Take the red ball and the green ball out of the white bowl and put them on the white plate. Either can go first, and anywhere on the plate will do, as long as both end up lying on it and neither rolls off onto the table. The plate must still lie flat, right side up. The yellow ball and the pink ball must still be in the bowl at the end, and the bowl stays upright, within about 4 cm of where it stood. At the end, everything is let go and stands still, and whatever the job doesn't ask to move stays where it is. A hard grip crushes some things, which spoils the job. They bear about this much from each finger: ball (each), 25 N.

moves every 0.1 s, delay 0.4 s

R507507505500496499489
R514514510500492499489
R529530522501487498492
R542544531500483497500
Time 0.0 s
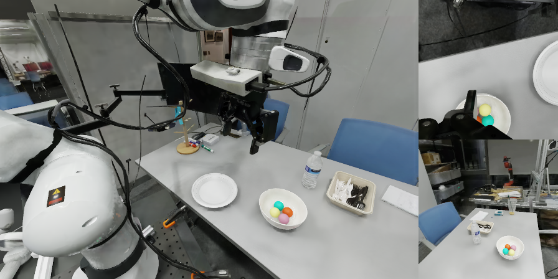C530 R512562336487599503442490581088e412480288

R551556536500479497500
R555564538500477498500
R557567538500475498500
R558567538500474498500
R557568538501473497500
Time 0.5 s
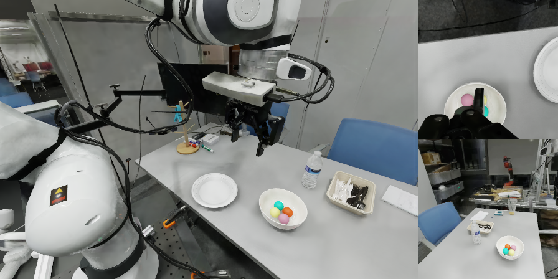C530 R520569342490599502432491573077e420478292

R556569538501473497500
R553572537501473497500
R551574535501474497500
R549577533501476497500
R547579532502477497500
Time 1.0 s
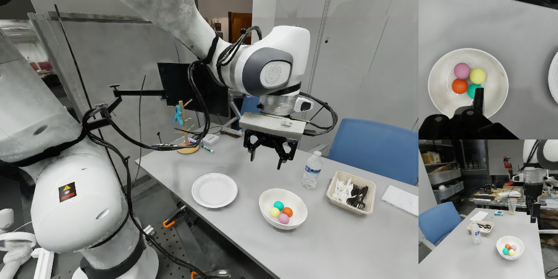C530 R538594355494600499412495548077e445475308

R541577530502480498500
R537574527502483498500
R531561520501489499500
R526549516502493499500
R519529511502496499500
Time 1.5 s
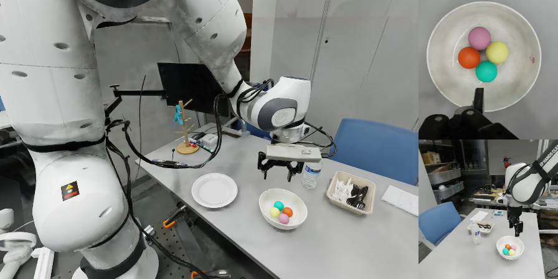C530 R553621367498600499402499518077e468484327

R513514508503498499500
R509503506
R506498504
R504497503
R503498503
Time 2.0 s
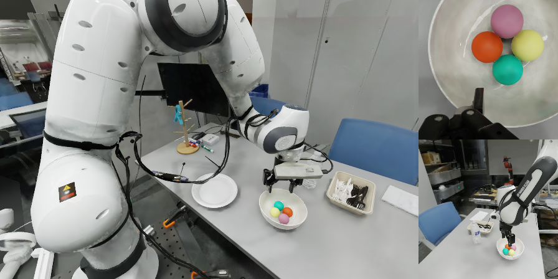C530 R560641372499600498400499506077e483496338

R502499502
hold
hold
hold
hold
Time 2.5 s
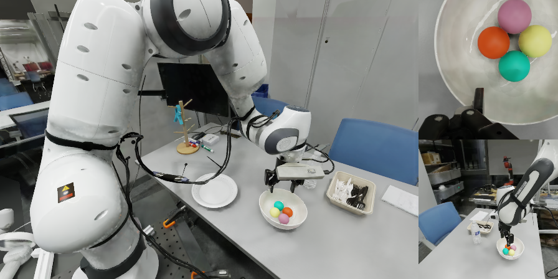C530 R562642373500600499400500506077e484497338

hold
R499512499
R499524499
R499538499
R499549498499499500500
R501549499
R503545500
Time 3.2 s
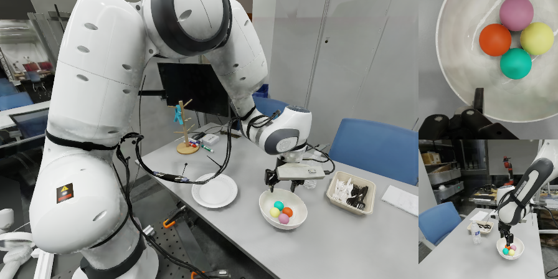C530 R563642374500600500400500505077e484497338

R505535502
R505526502
R505516502
R505508502
R504504502
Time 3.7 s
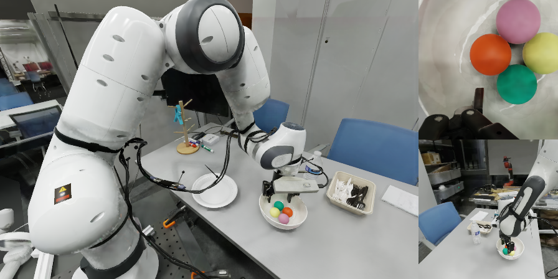C530 R561657373500600500400500505077e491505341

R503503502
R502503501
R501503500
R501503500
R501503500
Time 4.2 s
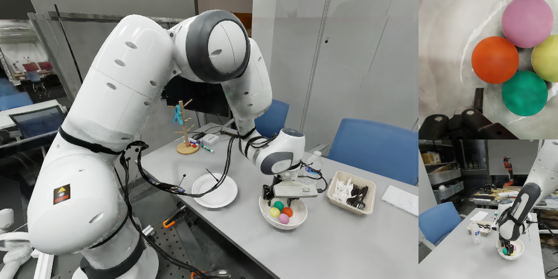C530 R562662373500600500400500505077e493509342

R500502500
hold
hold
hold
hold
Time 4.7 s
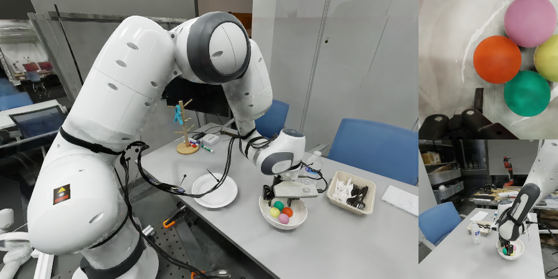C530 R563662373500600500400500505077e493510343

R500499500500500500461
R500499500500500500461
R500499500500500500464
R499499500500500501475
R499498500500500501484
R499497500500500501494
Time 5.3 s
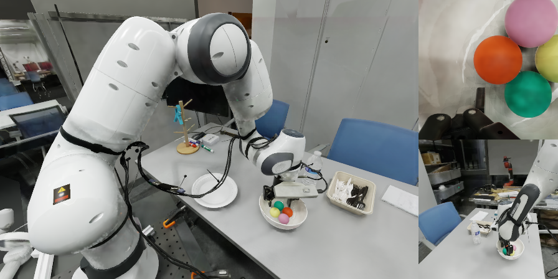C530 R563663373500600500400500504070e494510343

R499489500
R498480499
R496460500
R493442499
R487434499
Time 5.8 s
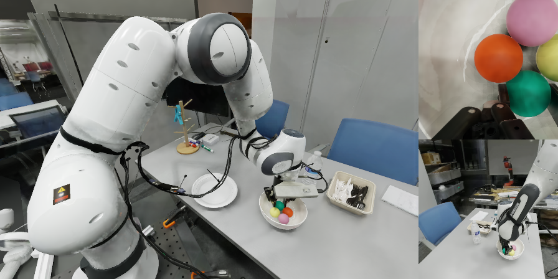C530 R563663373500600500400500504039e493509342

R481432497
R479452493
R480471490496500501500
R483488489496500501500
R486497488495501500500
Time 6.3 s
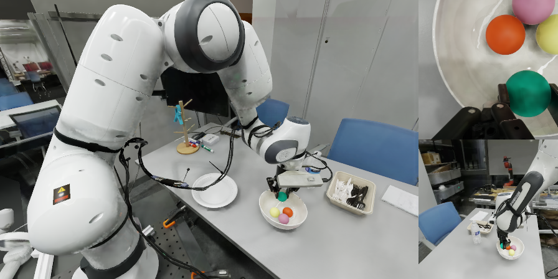C530 R565649376501600503400500504039e489503340

R489499489496501500500
R491497490496501500500
R493495493497501500500
R495494496
R497495498
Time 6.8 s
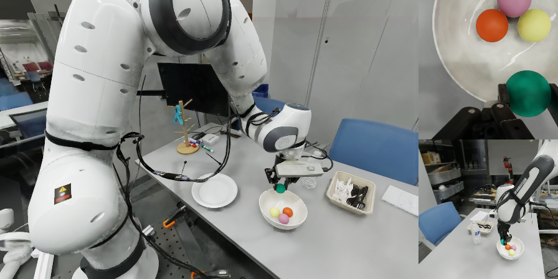C530 R562641376500600503400499504039e484496337

R498497499
hold
hold
R501502500
R501502501
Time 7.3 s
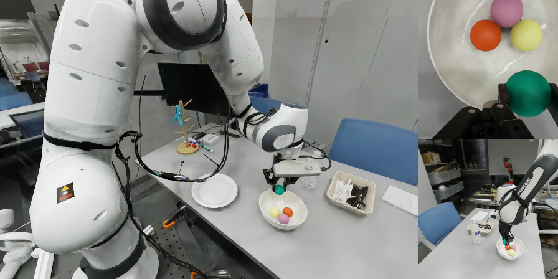C530 R560640374500600500400500504039e482495337

R501502501
R501502501
R501502501
R501502501
R502502501
R502502501
R502502501
R502502501
R502502501
R502501501
R502500502
R502500502
R502500502
hold
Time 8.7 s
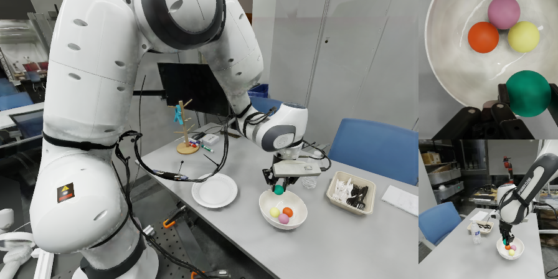C530 R559640374499600500400499505039e482495337

hold
hold
hold
R489500505500503500500
R478500510500507500500
R454501520500512500500
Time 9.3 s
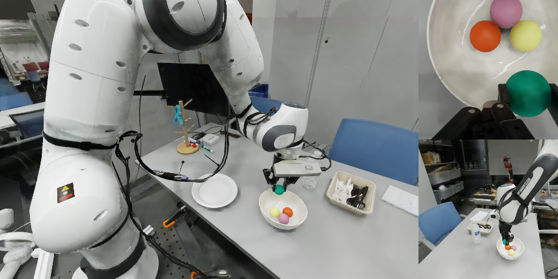C530 R560640374500600500400500505039e482495337

R433501528500516499500
R417501534500519498500
R410500535501521498500
R409501533501522497500
R411502529502524497500
R416506527502524497500
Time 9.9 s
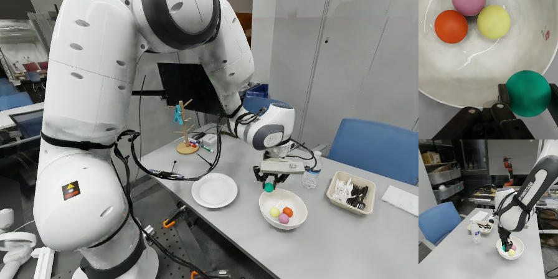C530 R549642382498600499401498516039e479494340

R420510525502524498500
R429515522502522498500
R437519520502521498500
R451526516502516498500
R461531512502512498500
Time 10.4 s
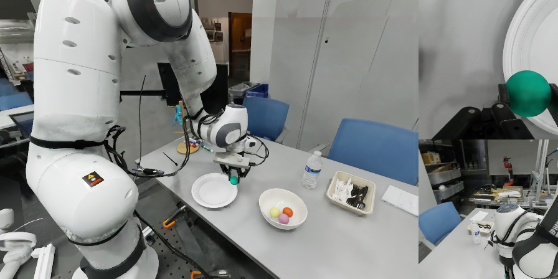C530 R518646397498600498408499539039e467491347

R476534507502508498500
R486534503502506498500
R495527502502504498500
R501521502502503498500
R503512503502503499500
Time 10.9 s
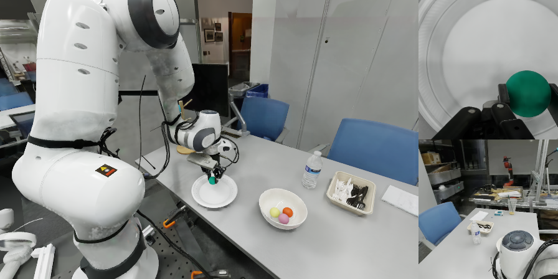C530 R492655407498600498418500557039e458494356

R503505503502503499500
R503501502502503499500
R503499502502503499500
R503499501502503499500
R502499500502503499500
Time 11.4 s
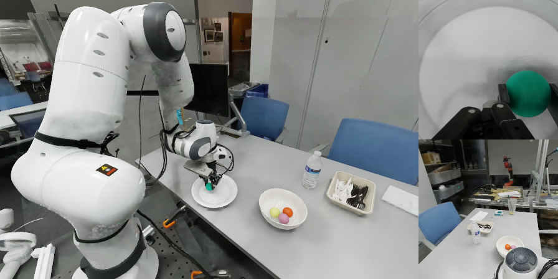C530 R489664407499600498419501559039e459500362

hold
hold
R500500498
R499500497
R499500497
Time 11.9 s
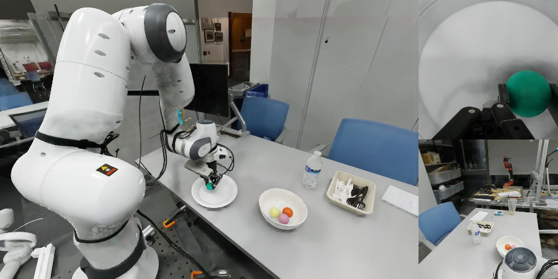C530 R490664407499600499420500560039e460501362

R499499497
R499499498
hold
hold
hold
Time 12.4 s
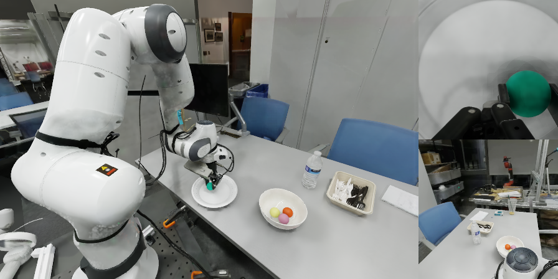C530 R490664407500600500421500562039e460501362

hold
hold
hold
hold
hold
hold
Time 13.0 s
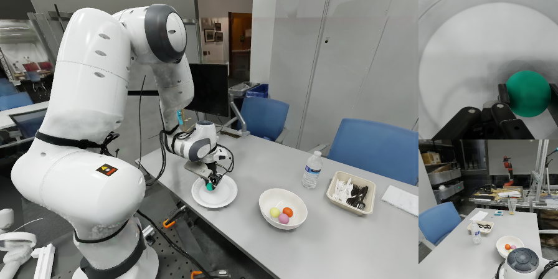C530 R490664407500600500421500561039e460501362

hold
R500498500500500500539
R500499500500500500539
R503488498500500500536
R505477496500500500527
R524463486500502500518
R540452475499504501508
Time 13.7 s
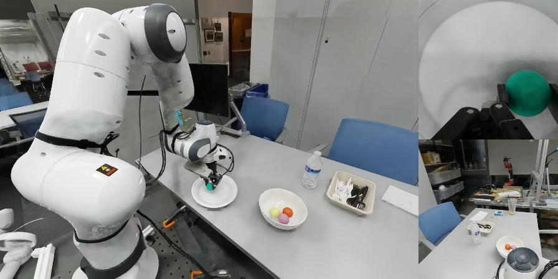C530 R490664407500600500421500561041e460501362

R559453462498509502500
R570457455498512502500
R576466450498516502500
R578475449498519502500
R578483451498521502500
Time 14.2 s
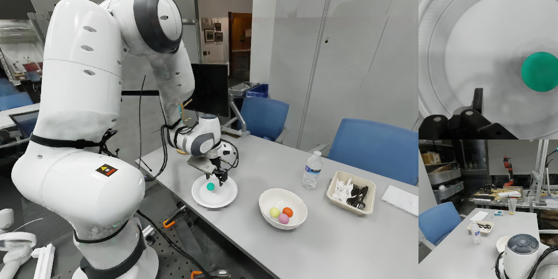C530 R495657406502600502422500562078e459496357

R580488455498522502500
R582492459498522502500
R585495460498522503500
R585500462498521503500
R585505463498520503500
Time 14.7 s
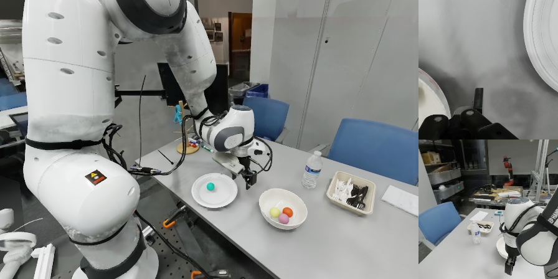C530 R527643386502600502440500580077e466489343

R572509470498515502500
R559511477497511502500
R538512489497506503500
R522511497497503503500
R512510502498501503500
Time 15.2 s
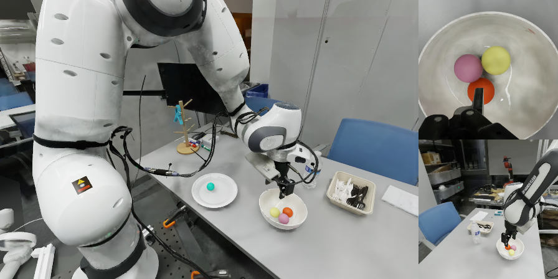C530 R557637369502600502464499593077e475492339

R507508502498501502500
R506507501498501502500
R505507501
R505506500
R505505499
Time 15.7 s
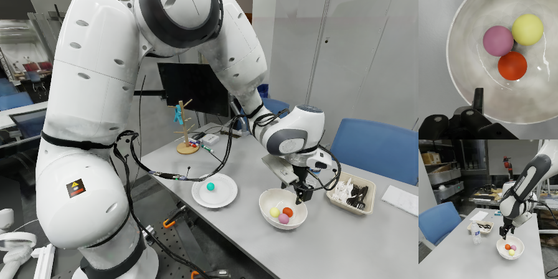C530 R567639364502600501470499595077e481496340

R503503499
R502501499
hold
R499498499
R498498499
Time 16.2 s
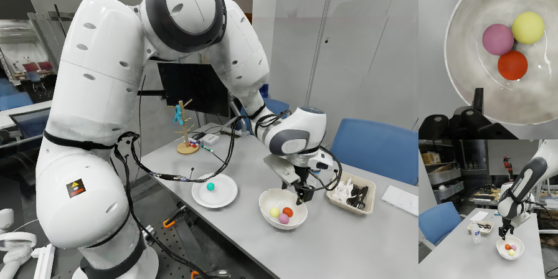C530 R569640365500600500470500595077e483498341

R498498499
R498498499
R498498499
R498498499
R498498499
R498498499
R498498499
R498498499
R498499499
R498499499
R498499499
R498500499
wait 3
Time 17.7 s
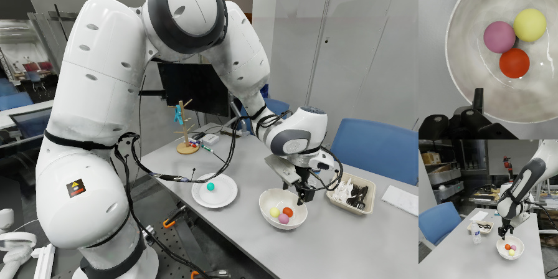C530 R569641365500600500471500596077e483498341

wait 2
R500509500
R499518500500501500500
R500532500
R502545502501502499500
R505550503
R507552504502503498500
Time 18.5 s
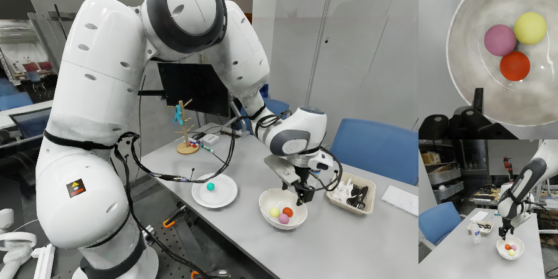C530 R568641364499600499471500596077e483499341

R510546504502502498500
R513540506503502498500
R515531507503502498500
R515526507504501498500
R514519507504501498500
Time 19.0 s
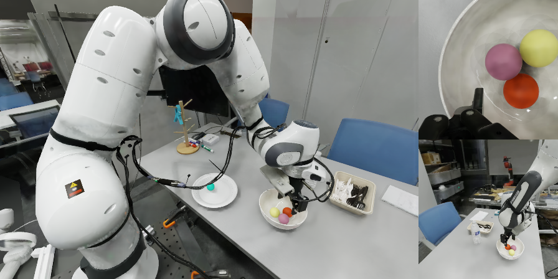C530 R565653363498600497471502596077e487504344

R513515507504501498500
R512512506503501498500
R512510506503501498500
R511510506503501498500
R511511506503501498500
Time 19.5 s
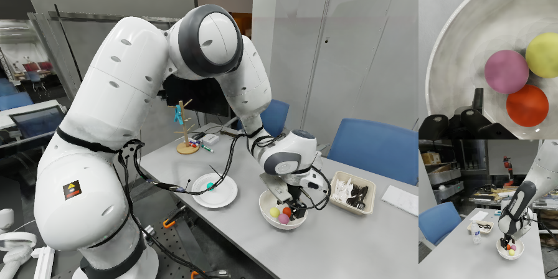C530 R565660363498600497472502596077e491509346

R509510504503500498500
R507508502
R504505501
R502501501
R500498501
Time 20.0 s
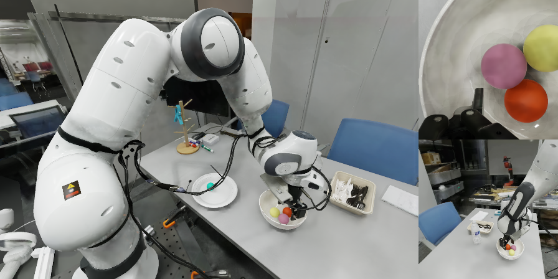C530 R567661364499600498474501596077e491510346

R499497501
R498497500
R498498500
R498498500
R498498500
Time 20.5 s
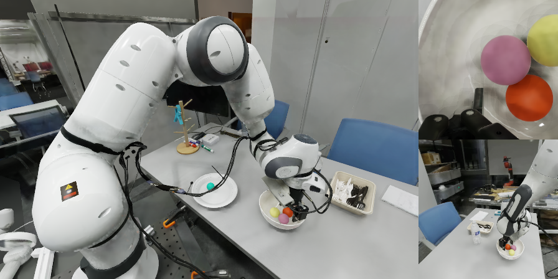C530 R569663364500600500473500596077e493512346

R498498499
R498498499
R498498499
R498498499
R498498499
R498498499
R497498499
R497499499
R498499499
hold
R499500500500500500461
R500500500500500500462
R500500500500500500465
R500500500500500500475
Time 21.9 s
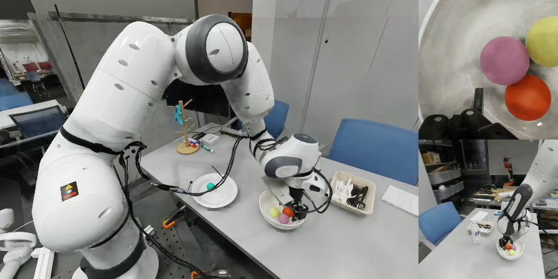C530 R568663364500600500473500596077e493511346

R500499500500500500485
R500498500500500500495
R500490500
R500482500
R498462501
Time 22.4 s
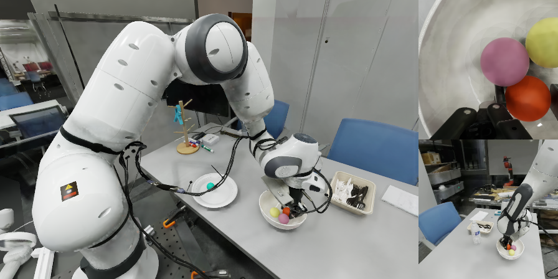C530 R568663364500600500473500596042e493511346

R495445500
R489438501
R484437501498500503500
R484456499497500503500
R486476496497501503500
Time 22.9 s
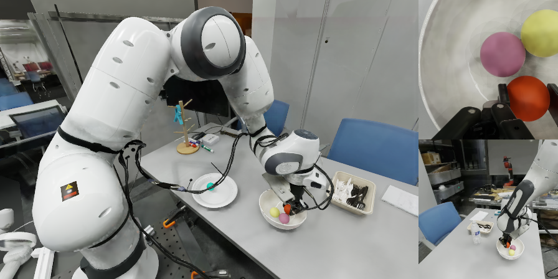C530 R569657365502600501473499596039e491508344

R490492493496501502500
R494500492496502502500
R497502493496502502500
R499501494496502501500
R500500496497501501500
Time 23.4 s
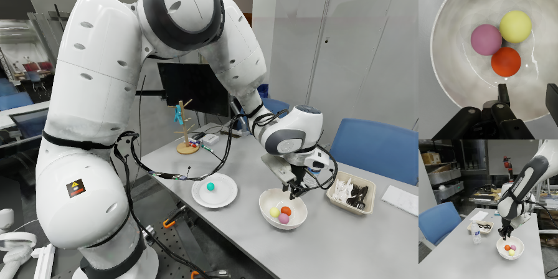C530 R567639368501600504471497596039e482497340

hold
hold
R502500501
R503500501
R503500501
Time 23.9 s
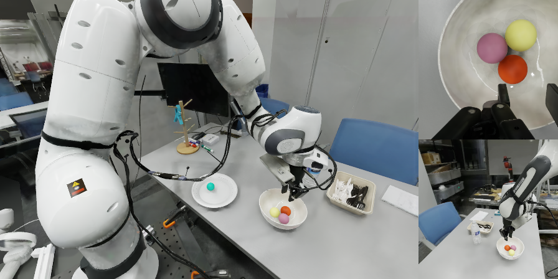C530 R565640366500600501472499596039e481496340

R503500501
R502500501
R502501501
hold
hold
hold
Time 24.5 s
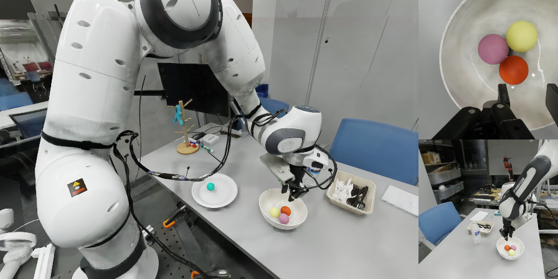C530 R565639366500600500473500596039e481496340

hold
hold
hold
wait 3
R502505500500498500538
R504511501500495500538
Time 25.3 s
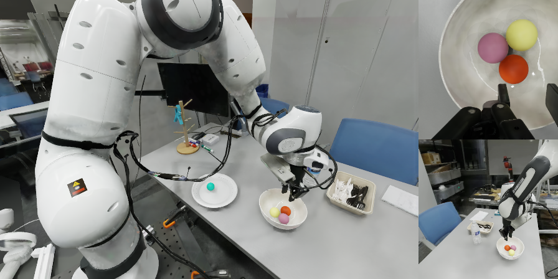C530 R566640366500600500473500596039e481497341

R504524501500491500536
R505535501500488500526
R506545501501489499517
R508550501501492498507
R507547502502495498500
R507541504502497498500
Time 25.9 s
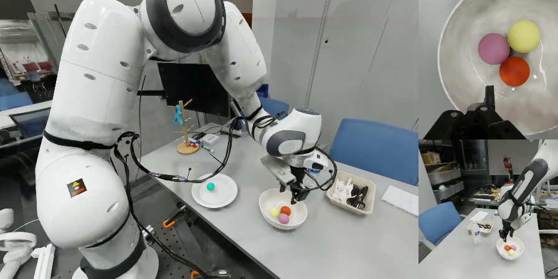C530 R566642366499600499470500595060e482498341

R507531505503498497500
R507522506503499497500
R506513505503499497500
R506506505503499498500
R505502505504499498500
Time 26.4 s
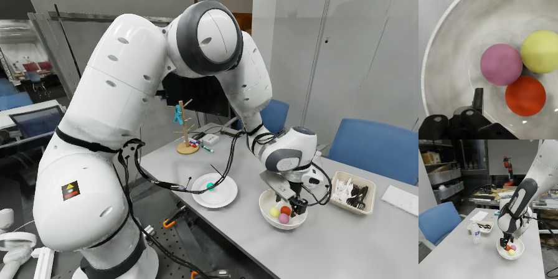C530 R565659365498600497461502592077e490508345

R505500504504499498500
R503501504504500498500
R502501503503500498500
R502501502503500498500
hold
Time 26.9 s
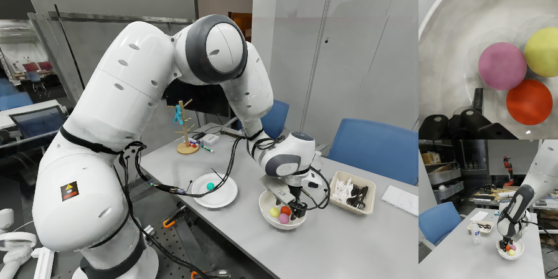C530 R566663365498600497461502592077e493511346

hold
R498500499
R497500499
R497499499
R497499499
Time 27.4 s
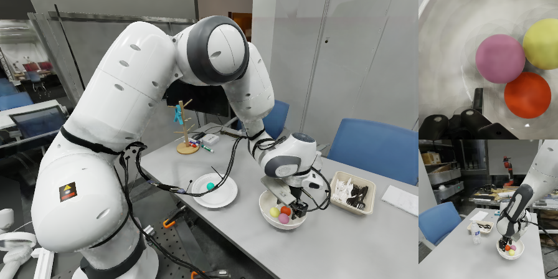C530 R568663366500600500461500592077e493512345

R498498500
R499498500
R499498500
R499498500
R499498500
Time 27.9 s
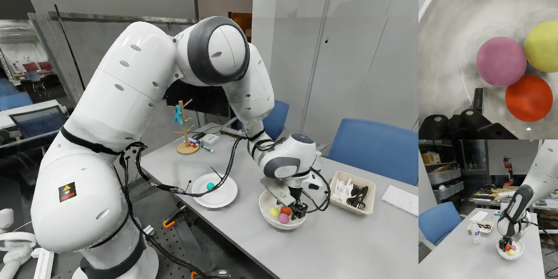C530 R567664366500600500461500592077e494512345

R499498500
R499498500
R499498500
R499498500
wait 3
R500500501499500500461
R500500501499500500461
R500500501499500500464
R501500500499500500475
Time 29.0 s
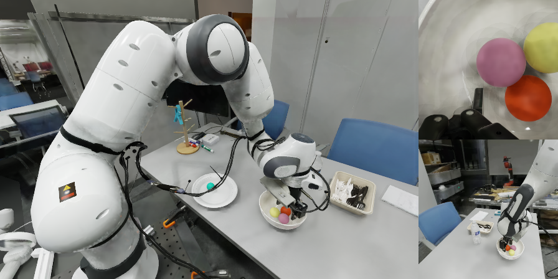C530 R567663366500600500461500592077e493511345

R501500499499500500484
R502500498499500500494
R501500498
hold
hold
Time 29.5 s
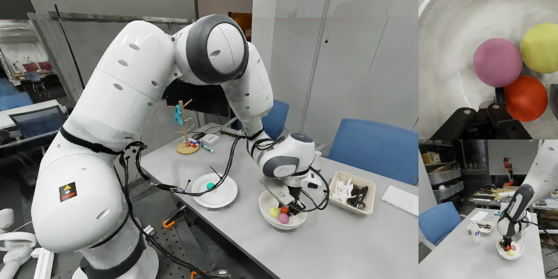C530 R567663367500600500460500592042e493511345

hold
hold
hold
hold
hold
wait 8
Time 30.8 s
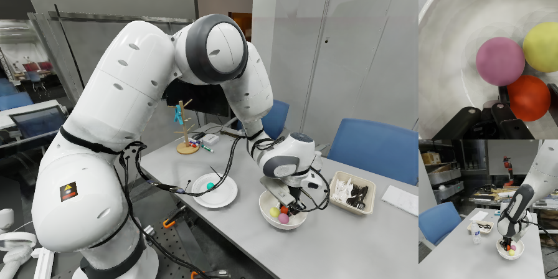C530 R567663366500600500460500592039e493511346

R501493500
R501484500
R500463502
R498444503
R492433506
R484429506
R482449503
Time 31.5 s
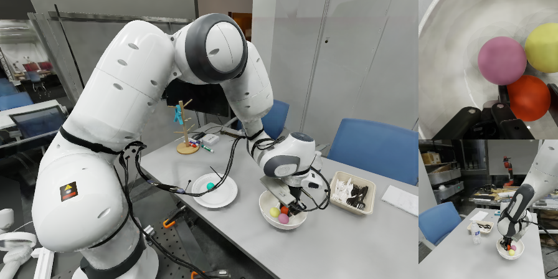C530 R567662366500600499460501592039e492510345

R483469501
R487487498
R491497497
R494500497
R496499499
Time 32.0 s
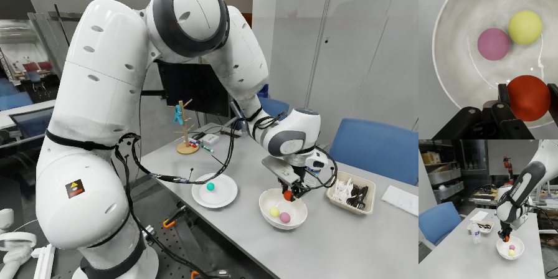C530 R568643368501600499460501592039e484499342

R498498500
R499497501
R500497501
R500497501
R501499500
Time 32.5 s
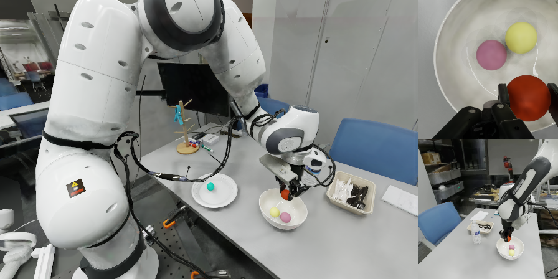C530 R565641367499600499461501592039e482497341

hold
R502501500
R502501500
hold
hold
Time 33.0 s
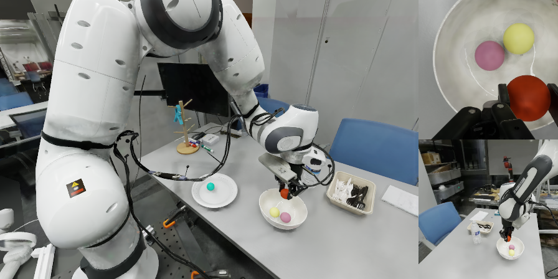C530 R564639368499600499460500592039e481496340

hold
R491501506
R482501511
R461502523
R444502533
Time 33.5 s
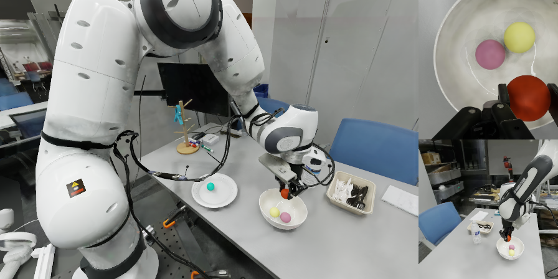C530 R564639368500600500460500592039e480496340

R430503540
R423503544
R422506543
R423508541
R428513537
R433516535
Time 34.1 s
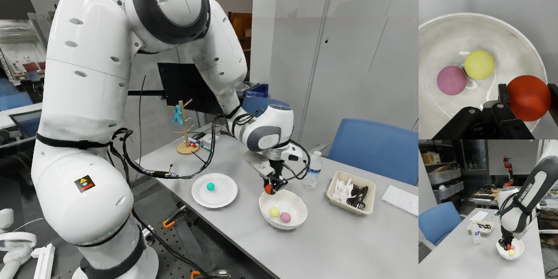C530 R548642378500600499459501591039e475494344

R443521531
R451525528
R464531522
R473537518
R483538513500503501500
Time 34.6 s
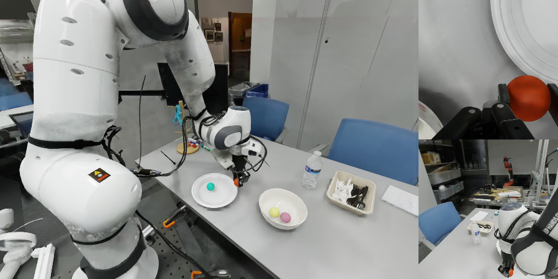C530 R519647394500600499459501591039e465492349

R490537510501503501500
R497531509501504501500
R501525509501504501500
R504518509501504502500
R505512509501503502500
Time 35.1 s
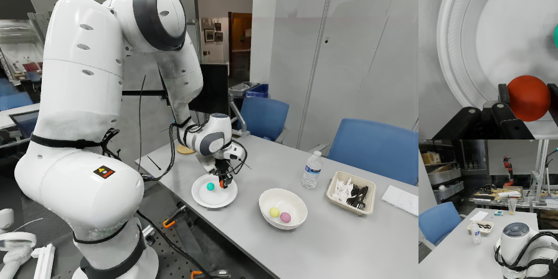C530 R505656400501600499458501591039e462496356

R504508509501503502500
R504507508501503502500
R503507508501503502500
R503507507501503502500
R502506506501502502500
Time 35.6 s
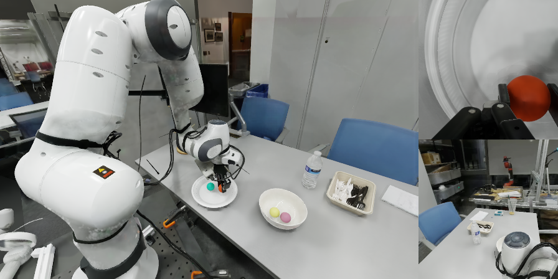C530 R504662401502600499458502591039e464500360

R501505503
R501503501
hold
hold
R498498499
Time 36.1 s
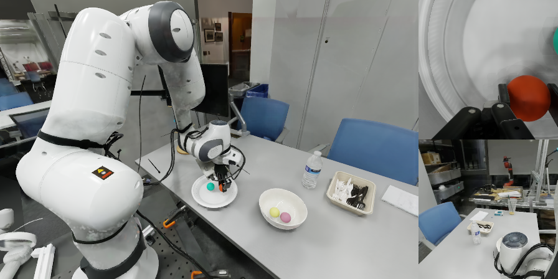C530 R505663402501600500460501592039e465501360

R498498499
R498498499
R498498499
R498498499
R499498499
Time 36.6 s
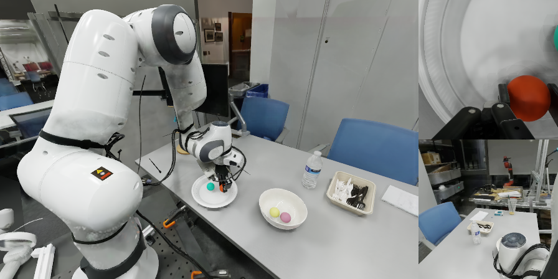C530 R505664403500600500460500592039e466502361

R499498499
R499498499
R499498500
R500498500
R500498500
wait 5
R500500498500500500521
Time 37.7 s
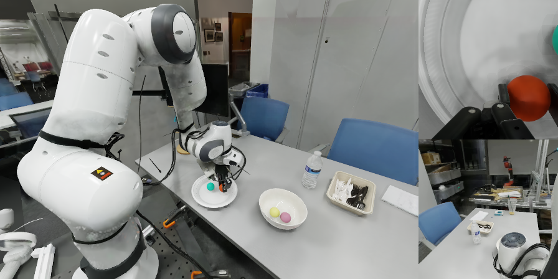C530 R505664403500600500460500592039e466502361

R500500498500500500521
R500487498500500500518
R500475498500500500509
R502449497
R502427496
R504425492
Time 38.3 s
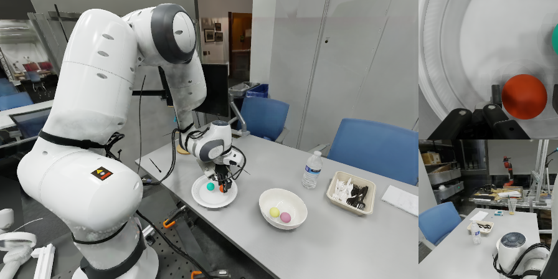C530 R505664403500600500460500592055e465501360

R505432489
R502457488
R500479489
R499494493498501498500
R499502496497501498500
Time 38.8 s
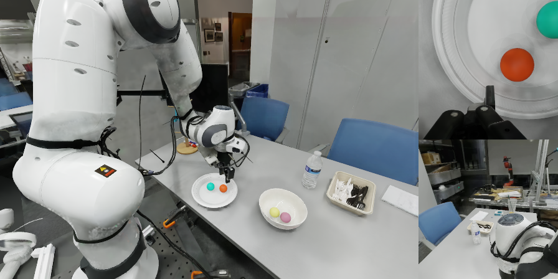C530 R508645404499600501460499591060e460492351

R500503498498501497500
R502502499498501497500
R503502499499501498500
R503501500
R503501501
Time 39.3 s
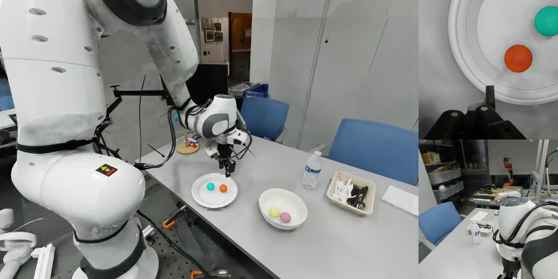C530 R507637401497600502459497591060e456485343

R503501501
R502502502
R502502502
R502502502
R502501502
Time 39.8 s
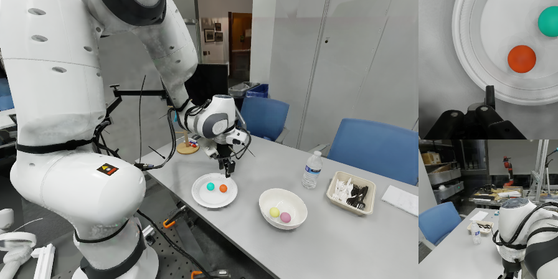C530 R507637400499600500460500592060e456485343

R501501502
hold
hold
hold
hold
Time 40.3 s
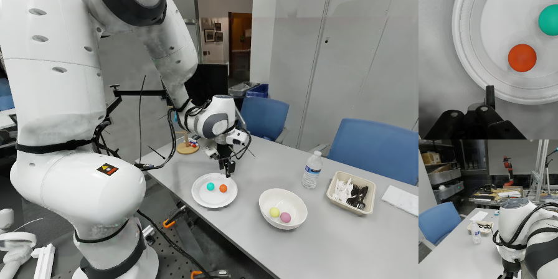C530 R508637400499600500460500592060e456486343

hold
hold
hold
hold
hold
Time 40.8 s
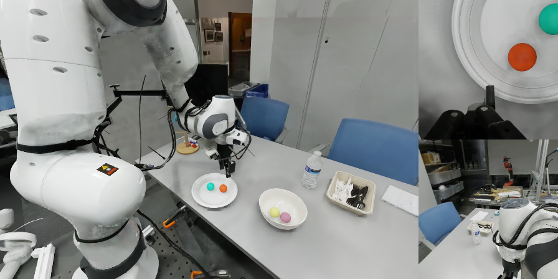C530 R508637400500600500460500592060e456486343

hold
hold
hold
hold
hold
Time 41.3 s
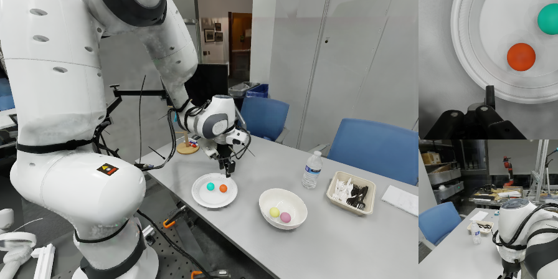C530 R508637401500600500460500592060e456486343

done
